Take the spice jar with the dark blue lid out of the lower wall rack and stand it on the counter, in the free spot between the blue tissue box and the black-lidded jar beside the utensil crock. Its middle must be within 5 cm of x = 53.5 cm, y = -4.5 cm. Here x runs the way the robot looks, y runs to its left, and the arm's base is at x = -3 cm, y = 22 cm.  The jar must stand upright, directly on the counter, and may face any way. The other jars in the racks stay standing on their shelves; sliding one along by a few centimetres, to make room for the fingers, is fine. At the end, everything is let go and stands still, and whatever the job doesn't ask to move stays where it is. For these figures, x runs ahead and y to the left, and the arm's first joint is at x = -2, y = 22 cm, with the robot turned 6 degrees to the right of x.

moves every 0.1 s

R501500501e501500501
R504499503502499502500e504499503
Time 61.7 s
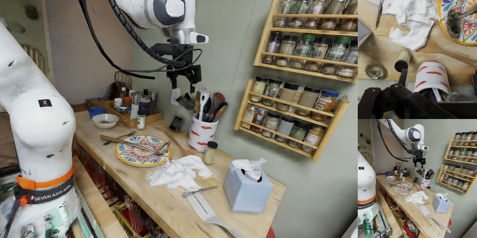C522 R514541421518598506425509566088e413467336

R509498506505499504500e508497507
R517496510509498507500e514496513
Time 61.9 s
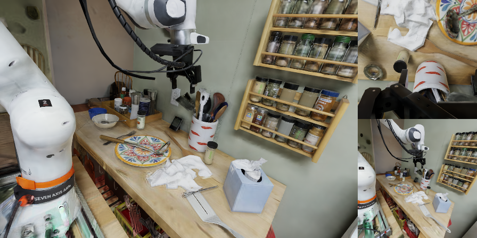C522 R514541421516598508425506566088e413467337

R527493514513496509500e521494518
R539489517516496509500e528493524
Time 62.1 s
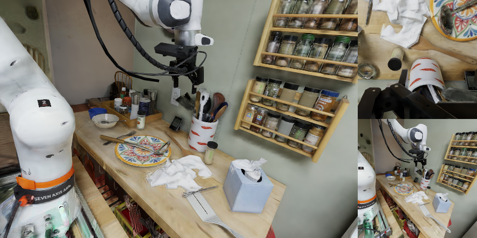C522 R515541422512598513424501565088e414466338

R550486518519495508500e535493528
R561484518521495507500e540494531
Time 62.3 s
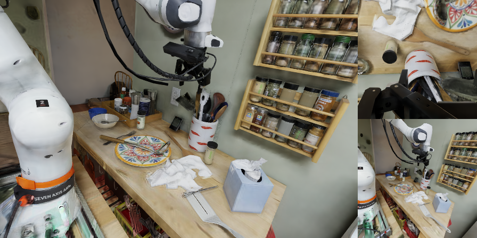C522 R522539425506597525423488563088e419465341

R571481517524496505500e546495532
R583478513526496501500e551498532
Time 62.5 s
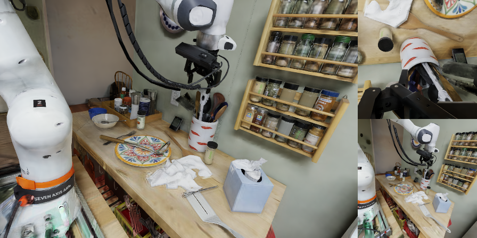C522 R531536427502593537423478560088e425464345

R593475507527497497500e555501531
R602473499528499493500e557504529
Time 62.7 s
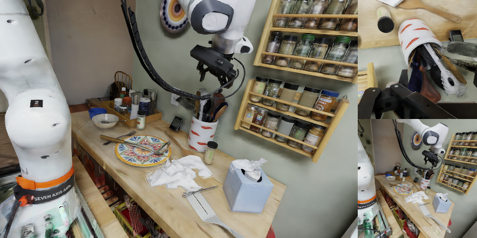C522 R544532427503586551422470555088e431464349

R609472490527500488500e559507527
R614471481526502484500e561510523
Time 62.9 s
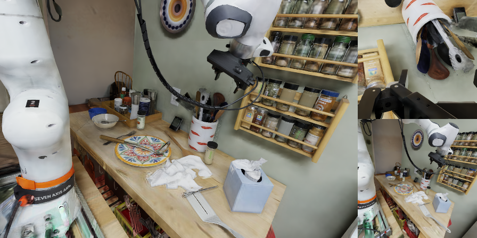C522 R559528425508577563421466552088e439465352

R616470471524503480500e561514519
R616470461521505477500e561516516
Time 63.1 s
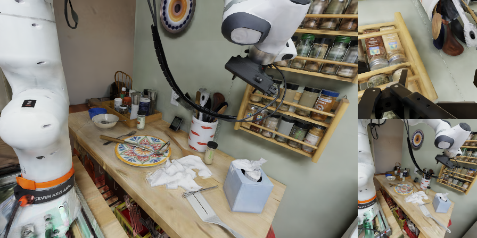C522 R571525422514570570420466549088e444466354

R613471453518507474500e559519512
R608472447515508473500e556521509
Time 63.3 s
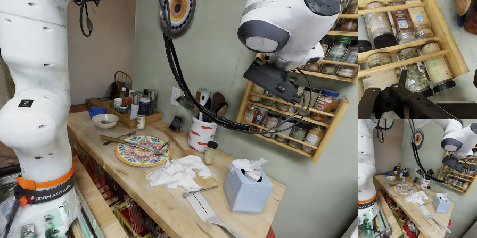C522 R590520412527557578418471550088e454469355

R600474443511508472500e553522506
R590476442508509473500e549522503
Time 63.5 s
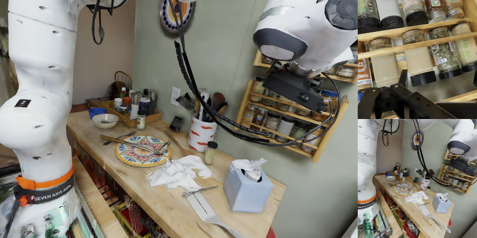C522 R604517403538547580417479552088e460471356

R580479444505509474500e544522501
R568481449503508477500e539521500
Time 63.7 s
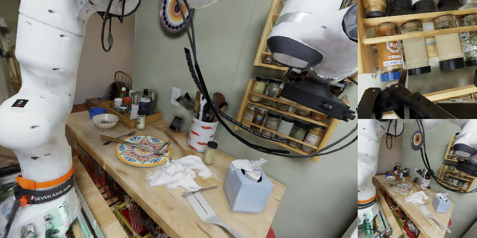C522 R614514394547539579418487556088e466474356

R557483456502507480500e533519499
R545485465501506484500e527516499
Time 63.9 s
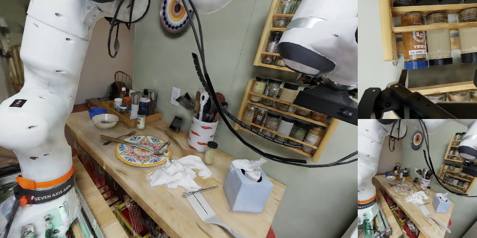C522 R622513387553534577419493559088e470476356

R533488476500504488500e520512499
R522491487499502492500e513509500
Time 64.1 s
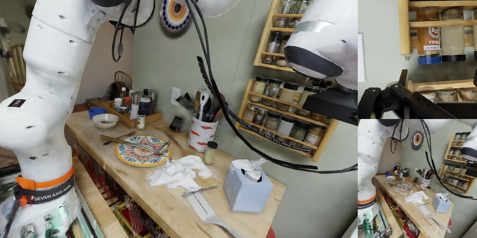C522 R625512384556531576420496560088e472477355

R515492494499501494500
R511493497500501496500
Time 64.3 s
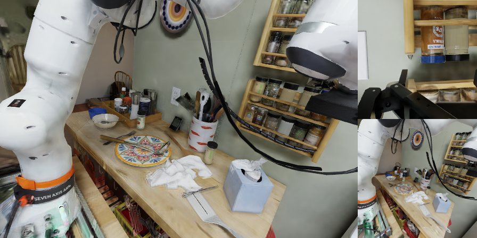C522 R626512383557531576420498560088e473478355

R509494497500501496500
R508495497500501497500
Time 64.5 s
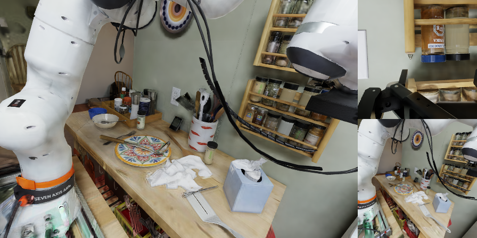C522 R626512384557531576420498560088e473478356

R508495497500501497500
R507496497
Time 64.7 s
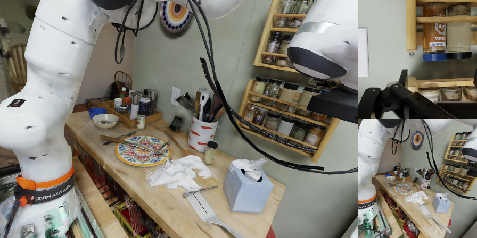C522 R627511383558530576421499561088e473478356

R505497497
R503499498
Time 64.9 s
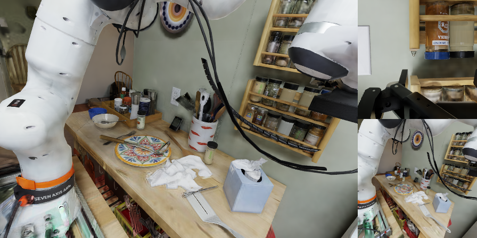C522 R628510383558529576421500561088e474479356

hold
hold
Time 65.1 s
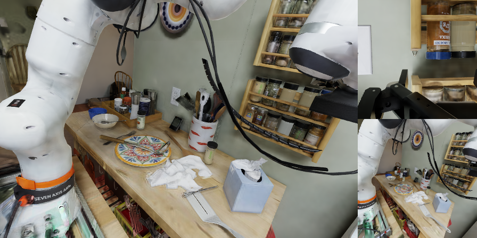C522 R629510383558529576421500561088e474479356

hold
hold
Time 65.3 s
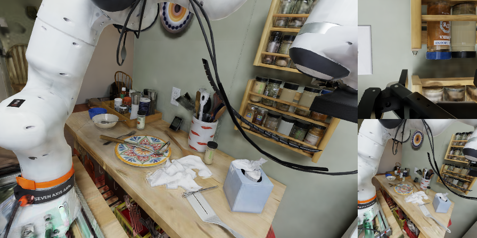C522 R629510383558529576421500561088e474479356

R507504512500495500475
R515509524501491499475
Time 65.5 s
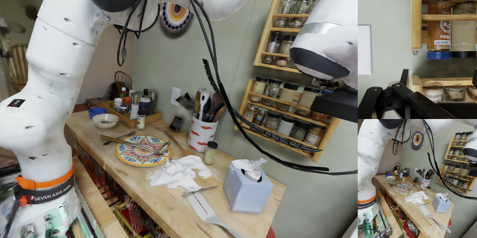C522 R629510384558529576420500560080e475480356

R520512533501488499478
R521515534501488500489
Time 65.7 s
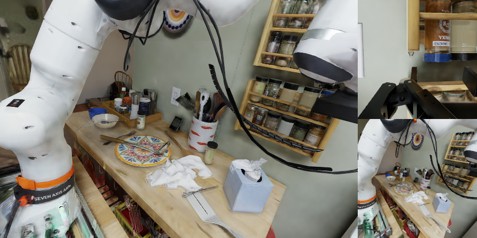C522 R631511387555528578418500557064e478482356

R520513529501489500500
R514507519501492500500
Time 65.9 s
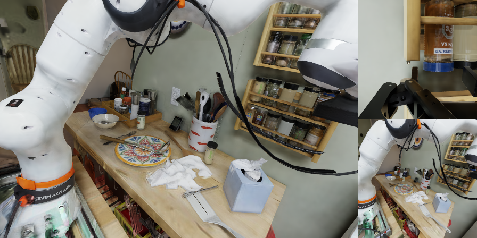C522 R634514392552528581416501554063e483486357

R510502515501494500500
R507498514501496501500
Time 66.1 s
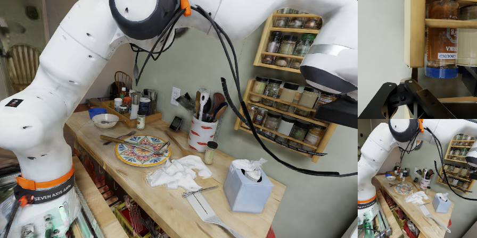C522 R637516395550528582414502552063e486489358

R505496514502497501500
R503497514502497502500
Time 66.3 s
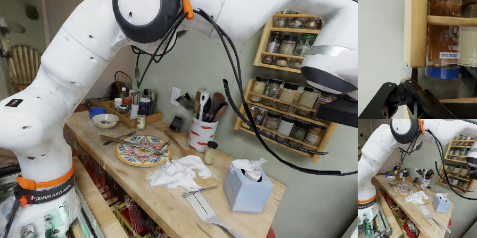C522 R638516396550528582414503551063e487490358

R502498510502498503500
R502499509501498503500
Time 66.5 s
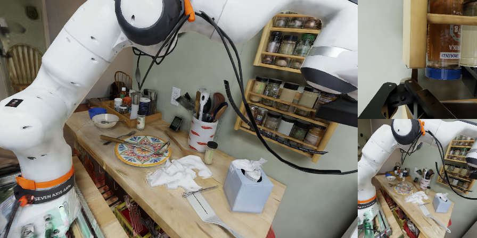C522 R639516398549527583414503551063e488491358

R502499509501498503500
R502499510501498503500
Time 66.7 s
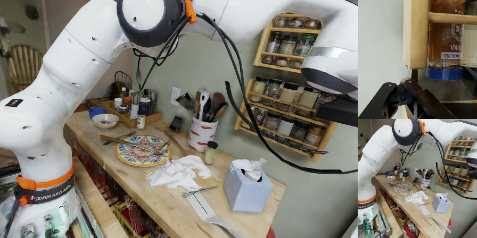C522 R639516399549527583414503550063e489492358

R502499510501499503500
R502500510501499503500
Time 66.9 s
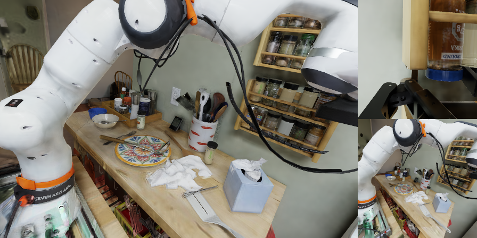C522 R640516400549527583413503550063e489493359

R501500508501499503500
R500500506501499503500
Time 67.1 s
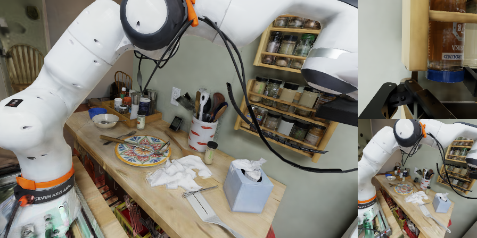C522 R640516400548527583413503550063e490493359

R499499505501499503500
R499499504501499503500
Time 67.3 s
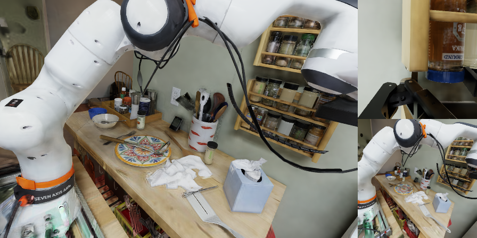C522 R640516400548527583413503550063e490493359

R498499504501500503500
R498499504501500503500
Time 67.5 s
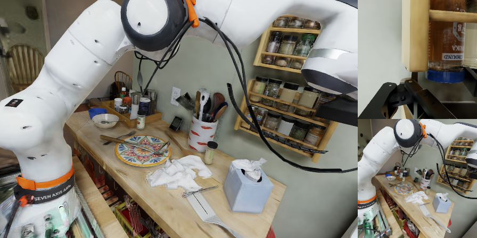C522 R640516400548527583413502550063e490493359

R498499503
R498499503
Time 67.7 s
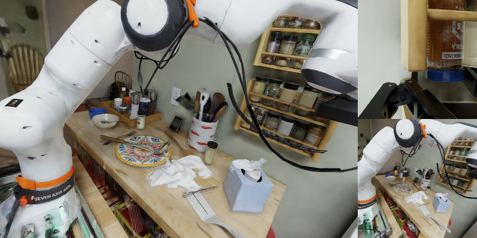C522 R640515401548527583413501550063e490493359

R498500502
R498501501
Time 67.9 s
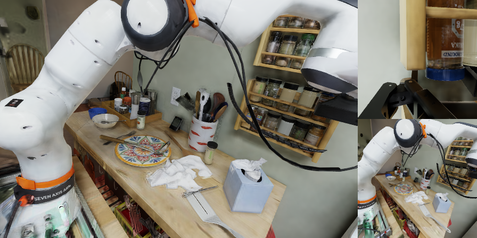C522 R640515401548527583413500550063e490493359

R498502501
R498502500
R498502500
R499502500
R499502499
R499502499
R499502499
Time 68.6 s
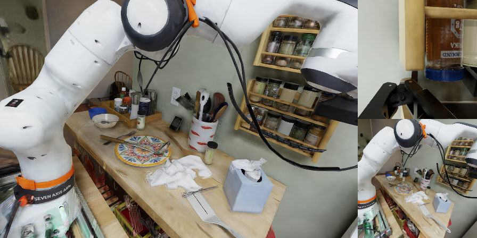C522 R640515401548527583413500550063e490493359

R499501499
hold
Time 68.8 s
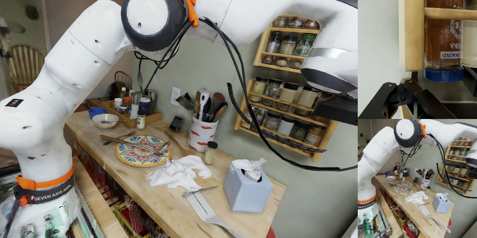C522 R640516401548528583413500550063e490493359

hold
hold
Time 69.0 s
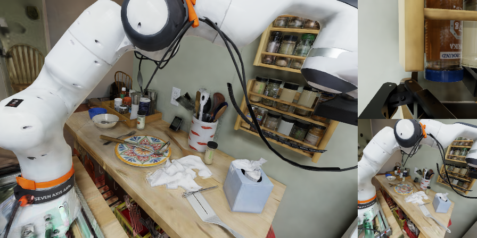C522 R640516401548528583413500550063e490493359

hold
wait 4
R500500500500500500460
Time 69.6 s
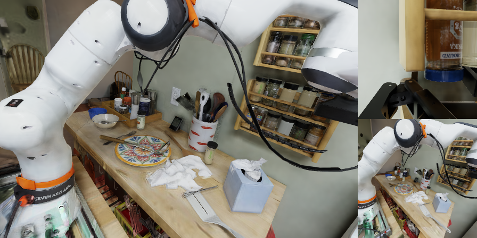C522 R640516401548528583413500550062e490493359

R500500500500500500460
R500500500500500500460
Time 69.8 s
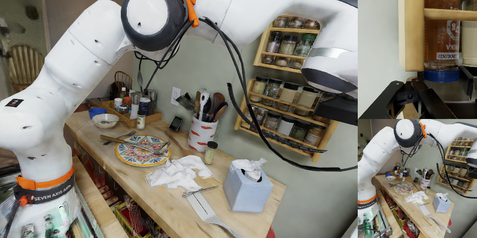C522 R640516401547528583413500549050e490493359

R500500500500500500460
R500500500500500500460
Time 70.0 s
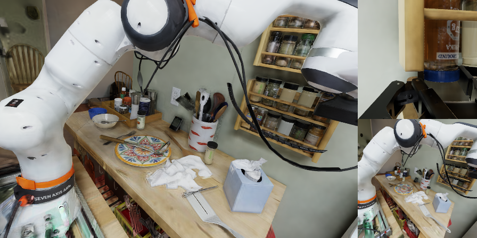C522 R640516401547528583413500549049e490493359

R500500500500500500460
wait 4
R497498495500504500490
R495496491499508500490
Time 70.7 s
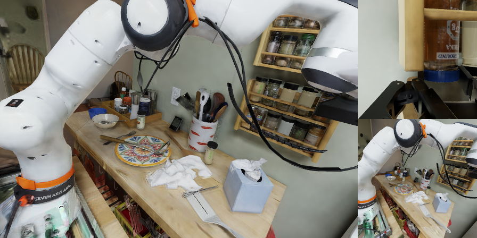C522 R640516401548528583413500550049e489493359

R489491483499512501490
R482485478499514501490
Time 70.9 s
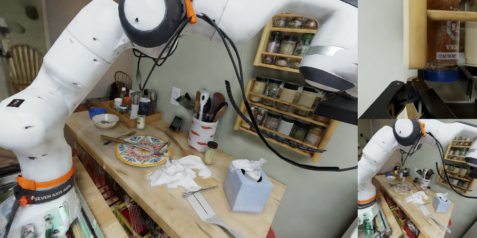C522 R640515399552529580416500554049e488491360

R472483473500511501490
R465482470501507500490
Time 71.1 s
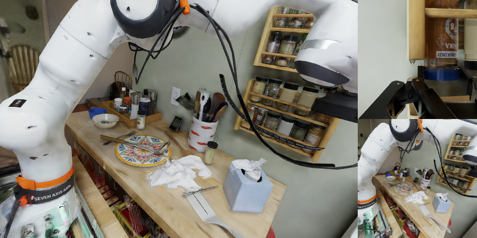C522 R639514397555530578418500558049e485488360

R461486466500505501490
R461491463498503501490
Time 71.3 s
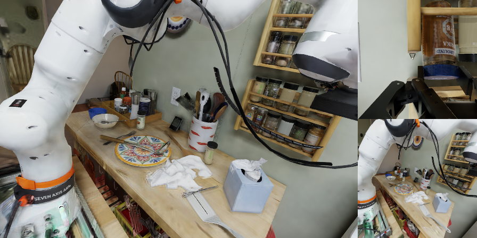C522 R634511391557531576420499560049e480483359

R467495472498502500490
R469493478497501501490
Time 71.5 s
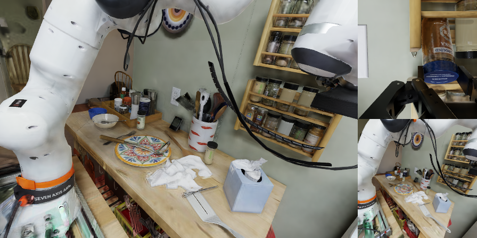C522 R631510386558532575421499561049e476481357

R472492483496500501490
R474491486496500502490
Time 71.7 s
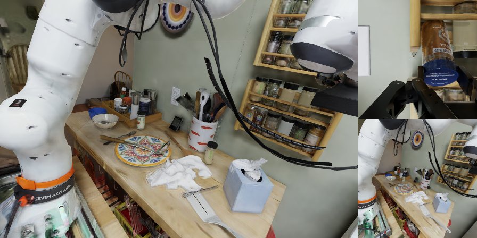C522 R629509384558534574421500561049e474479356

R476491488497500502490
R478492490498500503490
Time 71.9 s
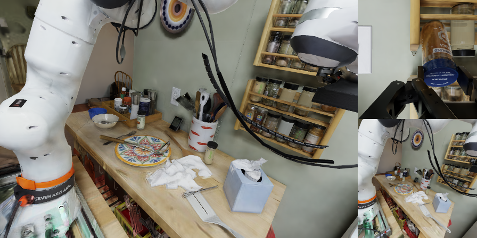C522 R627508382557537573421501561049e472478356

R478490491497499504490
R478486493496499505490
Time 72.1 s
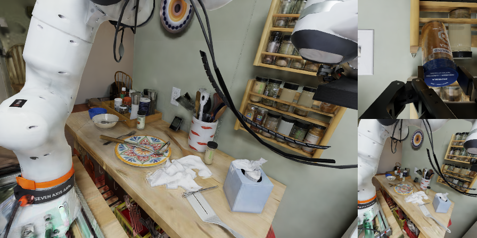C522 R625508380557539572421501561049e471477355

R482485497497499503490
R486486500
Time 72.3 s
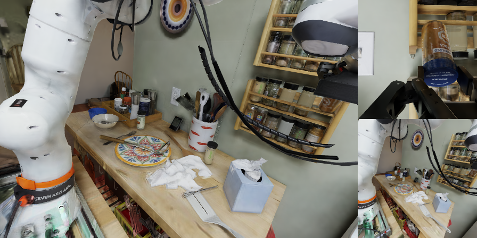C522 R623506378555543571421501561049e470476355

R490490503
R492494503
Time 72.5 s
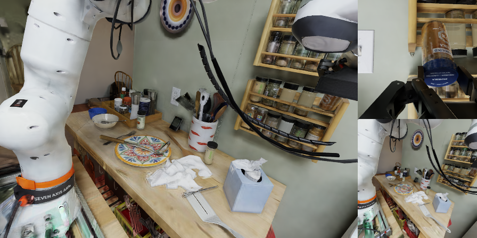C522 R623506378555543571421501561049e469476355

R493496503
R493495503
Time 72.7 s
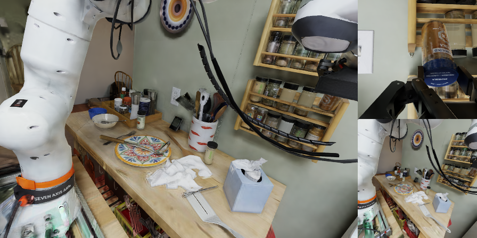C522 R622506378555543571421501561049e469475355

R493495503
R494495502
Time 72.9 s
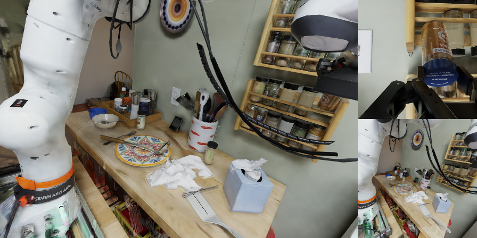C522 R622505379555543571421500561049e469475355

R495496501
R497498500
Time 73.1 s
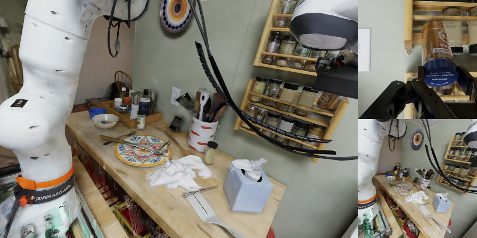C522 R621504379555543572421500561049e468475354

hold
hold
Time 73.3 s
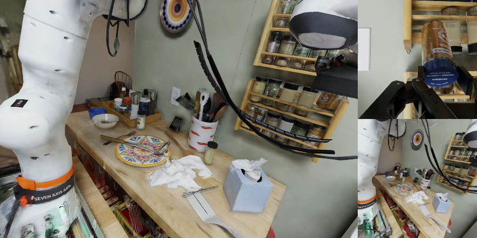C522 R620504379555542572421500561049e467474354

R502502501
R502501501
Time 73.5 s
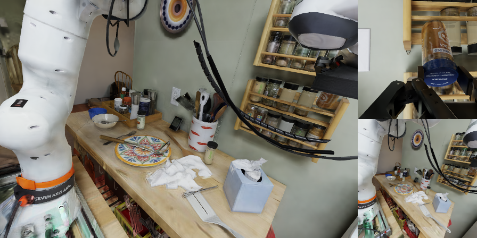C522 R620504379555543572421500561049e467474354

R502500501
R502500500
R502500500
R502500499
R502500499
R488504503496502502490
R474508506493504505490
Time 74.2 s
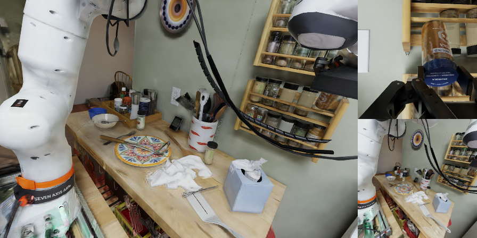C522 R619506379554545571420501560049e466474354

R471507507493504506490
R464509512494506506490
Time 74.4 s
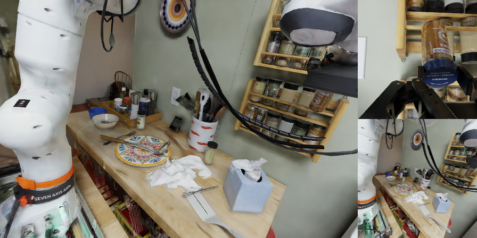C522 R617507380554549569421501561049e464473355

R461513514494507506490
R457520515494508507490
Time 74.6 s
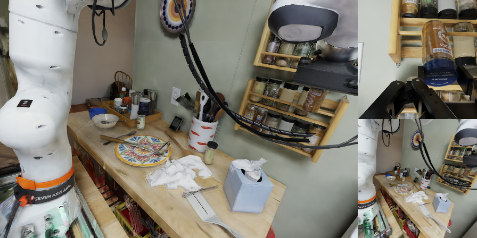C522 R611509383554554565423502563049e458470354

R463517513496506506490
R465520516497506505490
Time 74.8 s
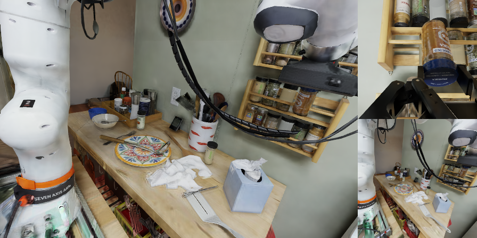C522 R606512386553558562424501565049e453468353

R468524516497507504490
R468529519497508504490
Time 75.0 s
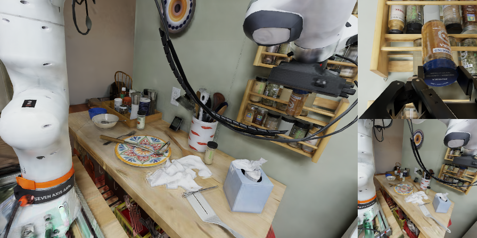C522 R603514388553559560425501566049e450467353

R473524517497507503490
R472525517497507503490
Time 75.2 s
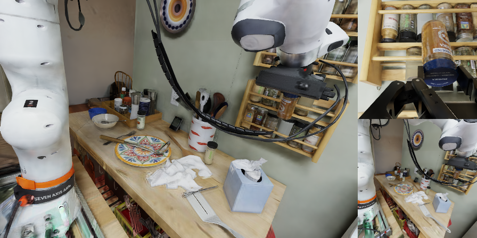C522 R599520392554562557427501568049e447466352

R471525517497507503490
R469527518497508504490
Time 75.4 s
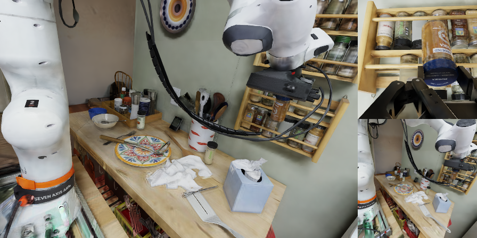C522 R595524395554564554428501570049e444466352

R474522515498507503490
R474523515498507503490
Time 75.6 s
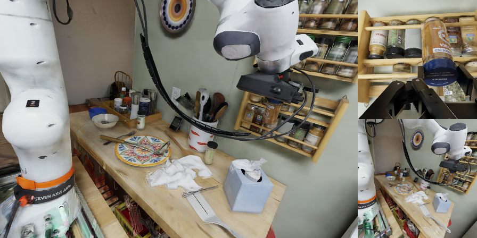C522 R591528399554566552430501571049e442466352

R474525515498507503490
R472528516497507503490
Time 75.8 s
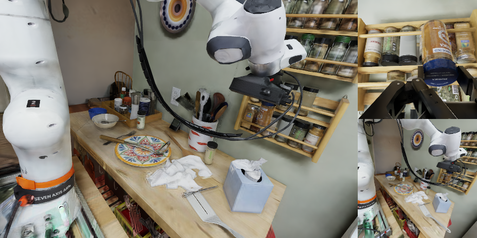C522 R588533401554568550432500573049e441465352

R477523513498506502490
R478525512497507503490
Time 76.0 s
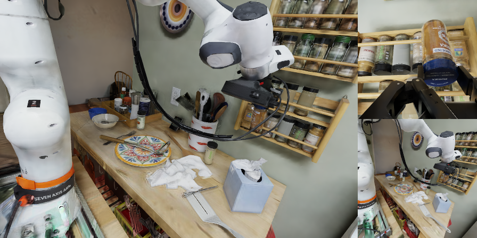C522 R584537404553570548433500574049e440465352

R479528511497507503490
R478533512497508503490
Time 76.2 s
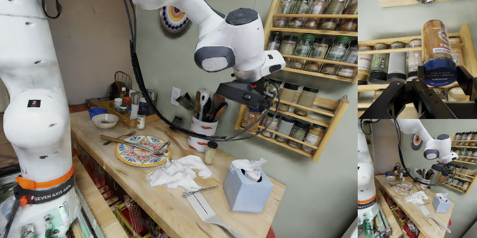C522 R582540406553571546434500575049e440465352

R482527510498507502490
R484530509497507502490
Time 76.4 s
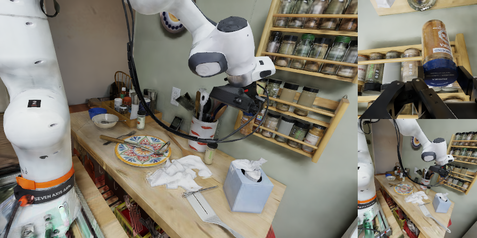C522 R578547409553573543436500577049e439465353

R486533508497507503490
R487538508497507503490
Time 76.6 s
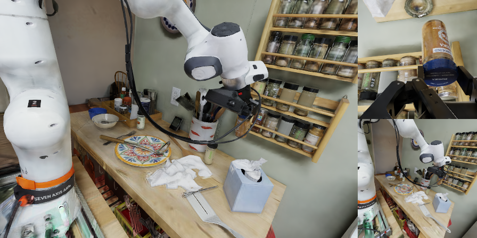C522 R575551411552575541438500578049e439465354

R492533505497506503490
R496537504497506503490
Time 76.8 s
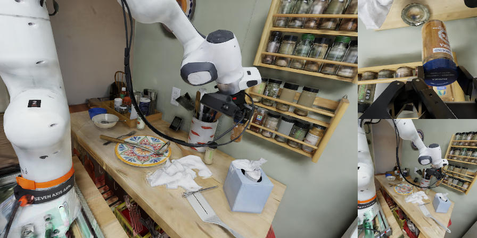C522 R573557412551577539439500579049e440465355

R499539502497506503490
R499544502497507503490
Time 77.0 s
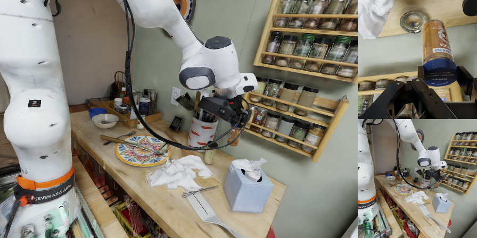C522 R572563413549579537440500580049e443466357

R501537502497506502490
R502539501497506502490
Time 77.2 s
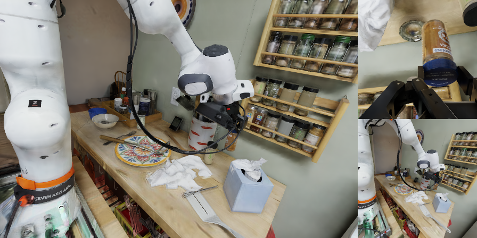C522 R571569413548580535442500581049e445467359

R504541500498506502490
R505545499498506502490
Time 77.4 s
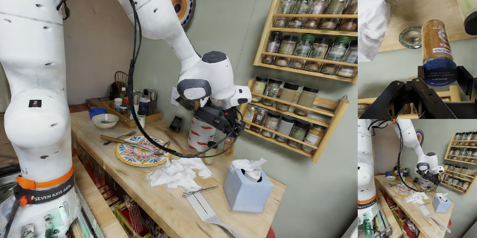C522 R571573413548582533442500582049e447467361

R506537499498506502490
R507539499498505501490
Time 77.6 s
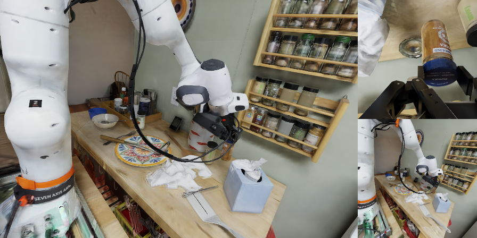C522 R570582413546583530445500583049e451469364

R508536499498505501490
R509535500499504501490
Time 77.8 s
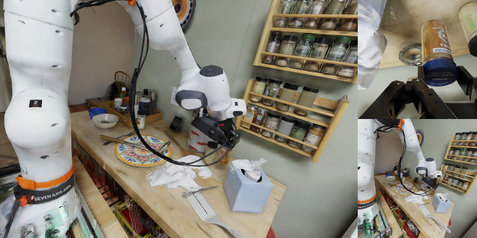C522 R570587413545585529446500584049e454470366

R510531500498504501490
R511521499499503500490
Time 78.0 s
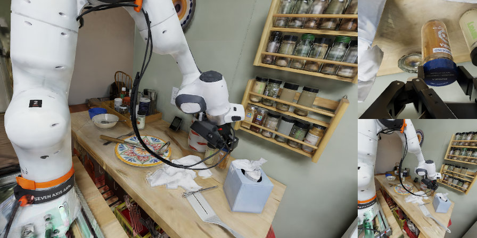C522 R569592413543586528447500585049e457472368

R512517499499503499490
R511514499500503498490
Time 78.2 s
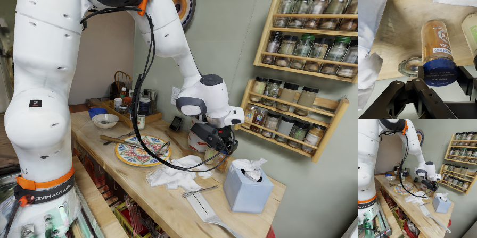C522 R570595413543586527447500585049e459473369

R510513499500503498490
R510512498
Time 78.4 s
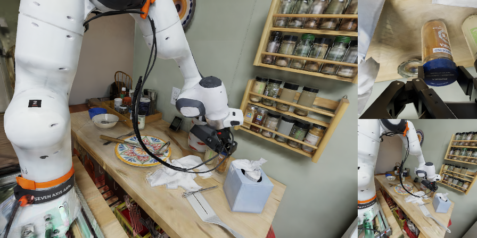C522 R570597414543586527448500585049e460474370

R510511497499502499490
R510510496
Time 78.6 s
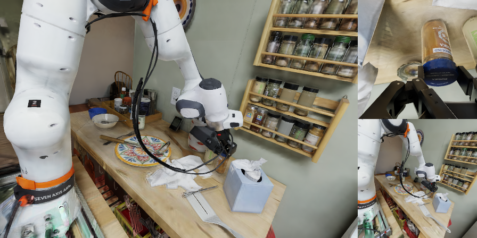C522 R570598414543586526448500585049e461474371

R510509496
R509509496
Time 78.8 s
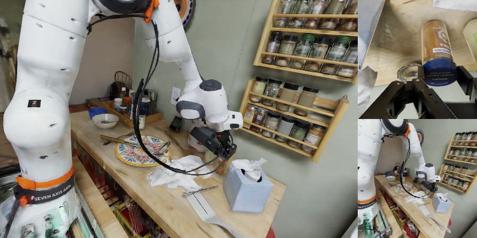C522 R570600414542587526448500585049e462475371

R509508496500502498490
R509505496500502498490
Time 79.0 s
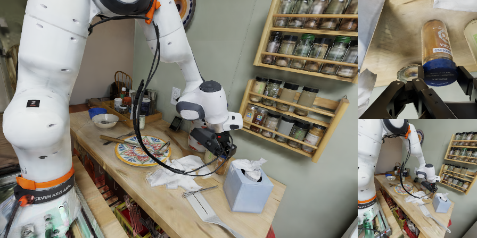C522 R570600414543587526448500585049e462475371

R509504496
R508504496
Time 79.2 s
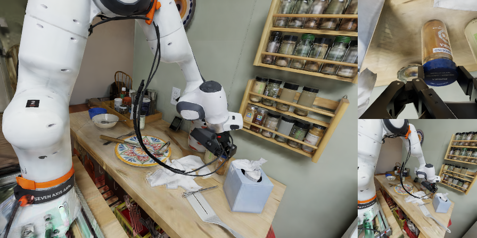C522 R570600414543586526448500585049e463475371

R507504496
R507504496
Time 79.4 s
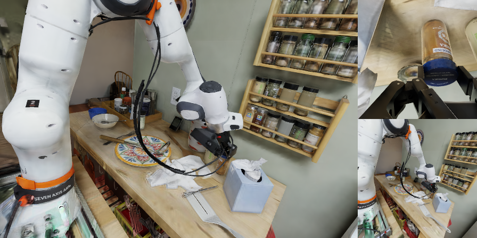C522 R571600414543586526448500586049e463475371

R506504496
R504504496
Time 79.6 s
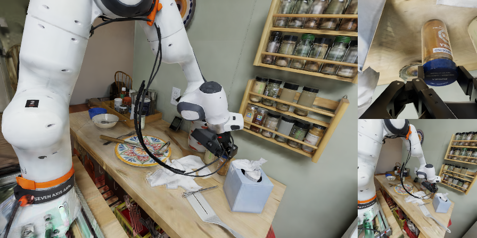C522 R572600414544586526449500586049e463476371

R502504497
R500504498
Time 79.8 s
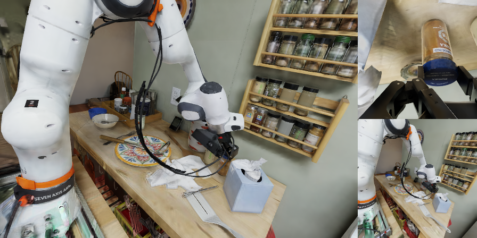C522 R573600413545586526449501586049e464476372

R499504498
R498504499
R498504499
R498504499
R498504499
R498504499
R498504499
R498504499
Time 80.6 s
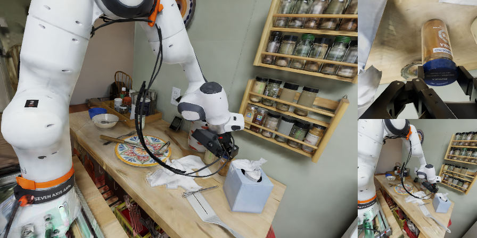C522 R573600413545586526449501586049e464476372

R498504499500500500523
R498504499500500500523
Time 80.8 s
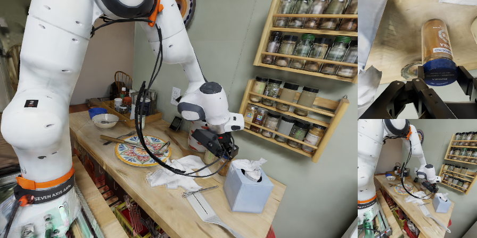C522 R572601413545586526449501586052e464476372

R498504499500500501523
R499501499500500500516
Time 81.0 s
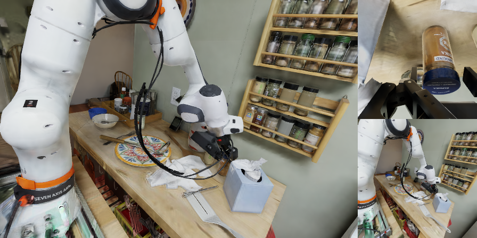C522 R572604412544586525449501586069e465477372

R501493502500500499506
R503488504
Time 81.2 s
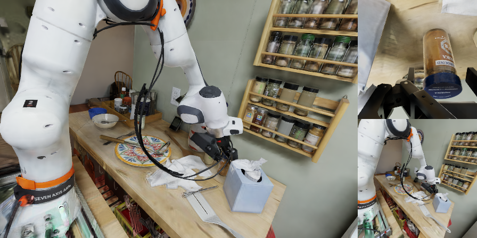C522 R572604412544587524449501586072e466477372

R502488504
R500490503
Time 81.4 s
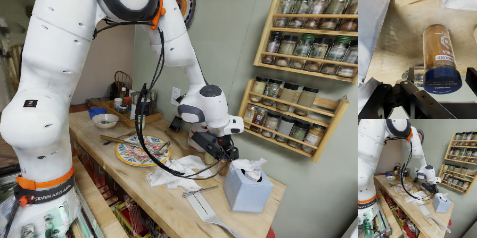C522 R573603413545586525449501586072e465477372

R498493502
R497496500
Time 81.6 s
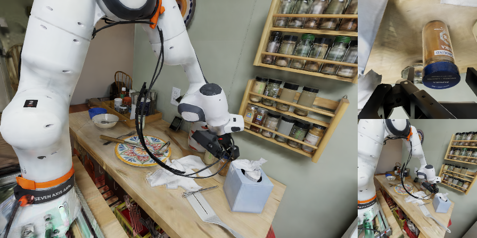C522 R573601413545585525449501586072e465477372

R497499499
R496502498
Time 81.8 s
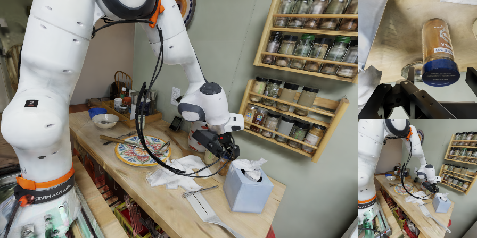C522 R573601413545585525449502586072e464476372

R492495496
R488486494501500500500
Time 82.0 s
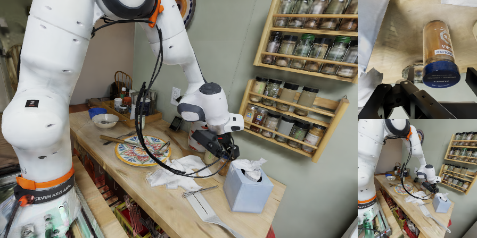C522 R573601413545586525449502586072e464476372

R480468491503500498500
R473452488504500496500
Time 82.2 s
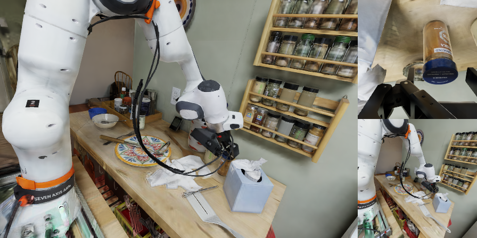C522 R571597412546585525449502586072e460474370

R467442484504500495500
R463437482504500495500
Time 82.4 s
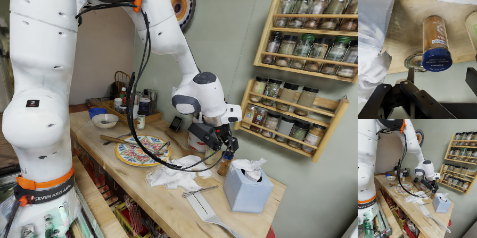C522 R569591410548584526450502586072e456471367

R470454486503499497500
R477474491
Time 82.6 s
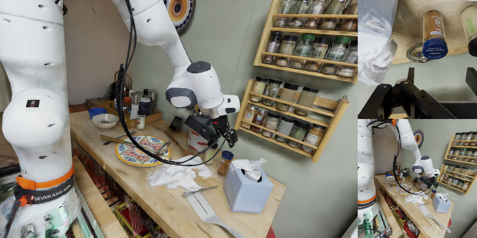C522 R564581407552581528450502586072e446467361

R485491496
R493501499
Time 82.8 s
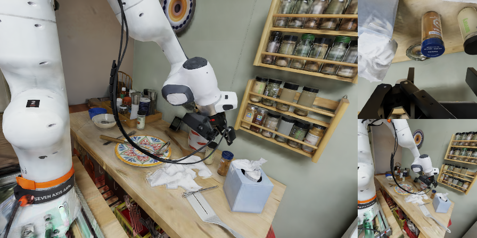C522 R562579406552581528450502586072e443466359

R497504501
R500503502
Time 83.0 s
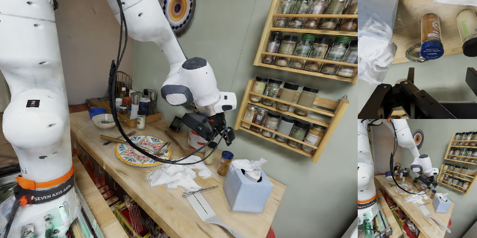C522 R561579406551581528449502586072e442466359

R501502502
R502501501
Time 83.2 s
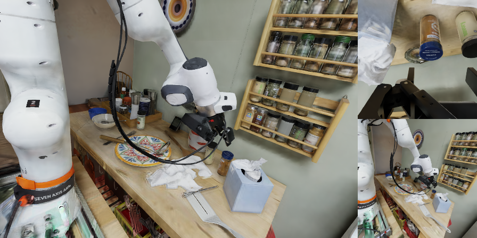C522 R560580406550582529449501586072e442466359

R502500501
R503500501
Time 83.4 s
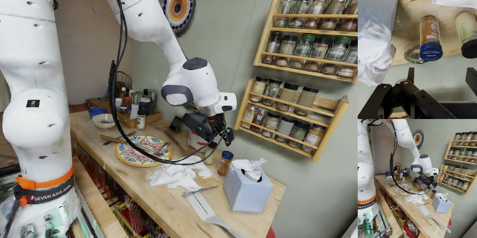C522 R560580406550582529449501586072e442466359

R503499501
R503499501
R503499501
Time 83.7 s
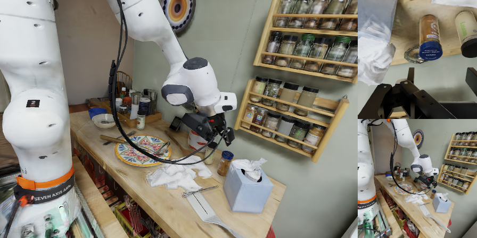C522 R561579407550582529449501586072e442466359

R502500501
R502501500
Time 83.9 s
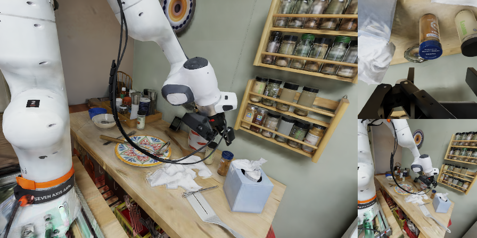C522 R561579407550581529449501586072e442466359

R501502500
hold
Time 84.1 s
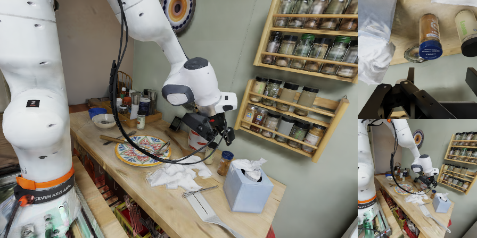C522 R561579407550581529449501586072e443466359

hold
hold
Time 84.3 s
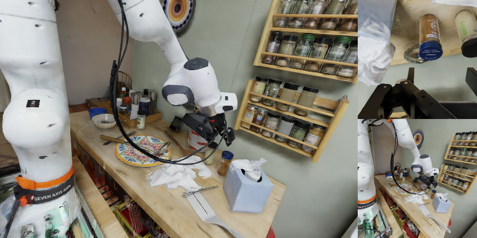C522 R561580407550582529449501586072e443466359

hold
hold
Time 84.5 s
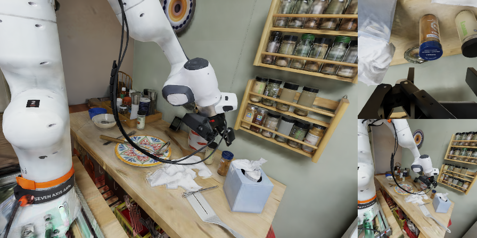C522 R561580407550582529449501586072e443466359

hold
hold
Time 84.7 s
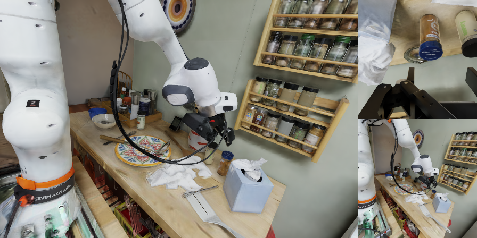C522 R561580407550582529449501586072e443466359

hold
hold
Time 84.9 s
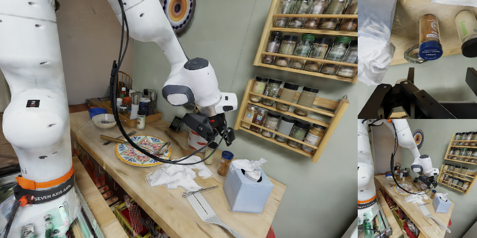C522 R561580407550582529449501586072e443466359

hold
hold
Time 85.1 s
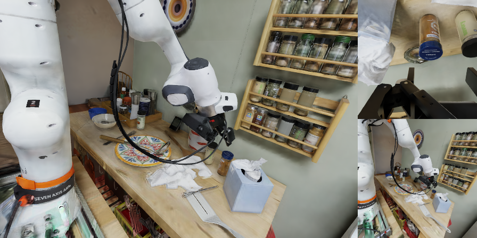C522 R561580407550582529449501586072e443466359

hold
hold
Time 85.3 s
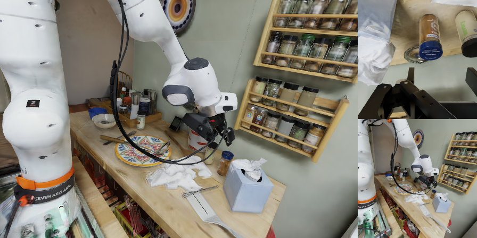C522 R561580407550582529449501586072e443466359

done
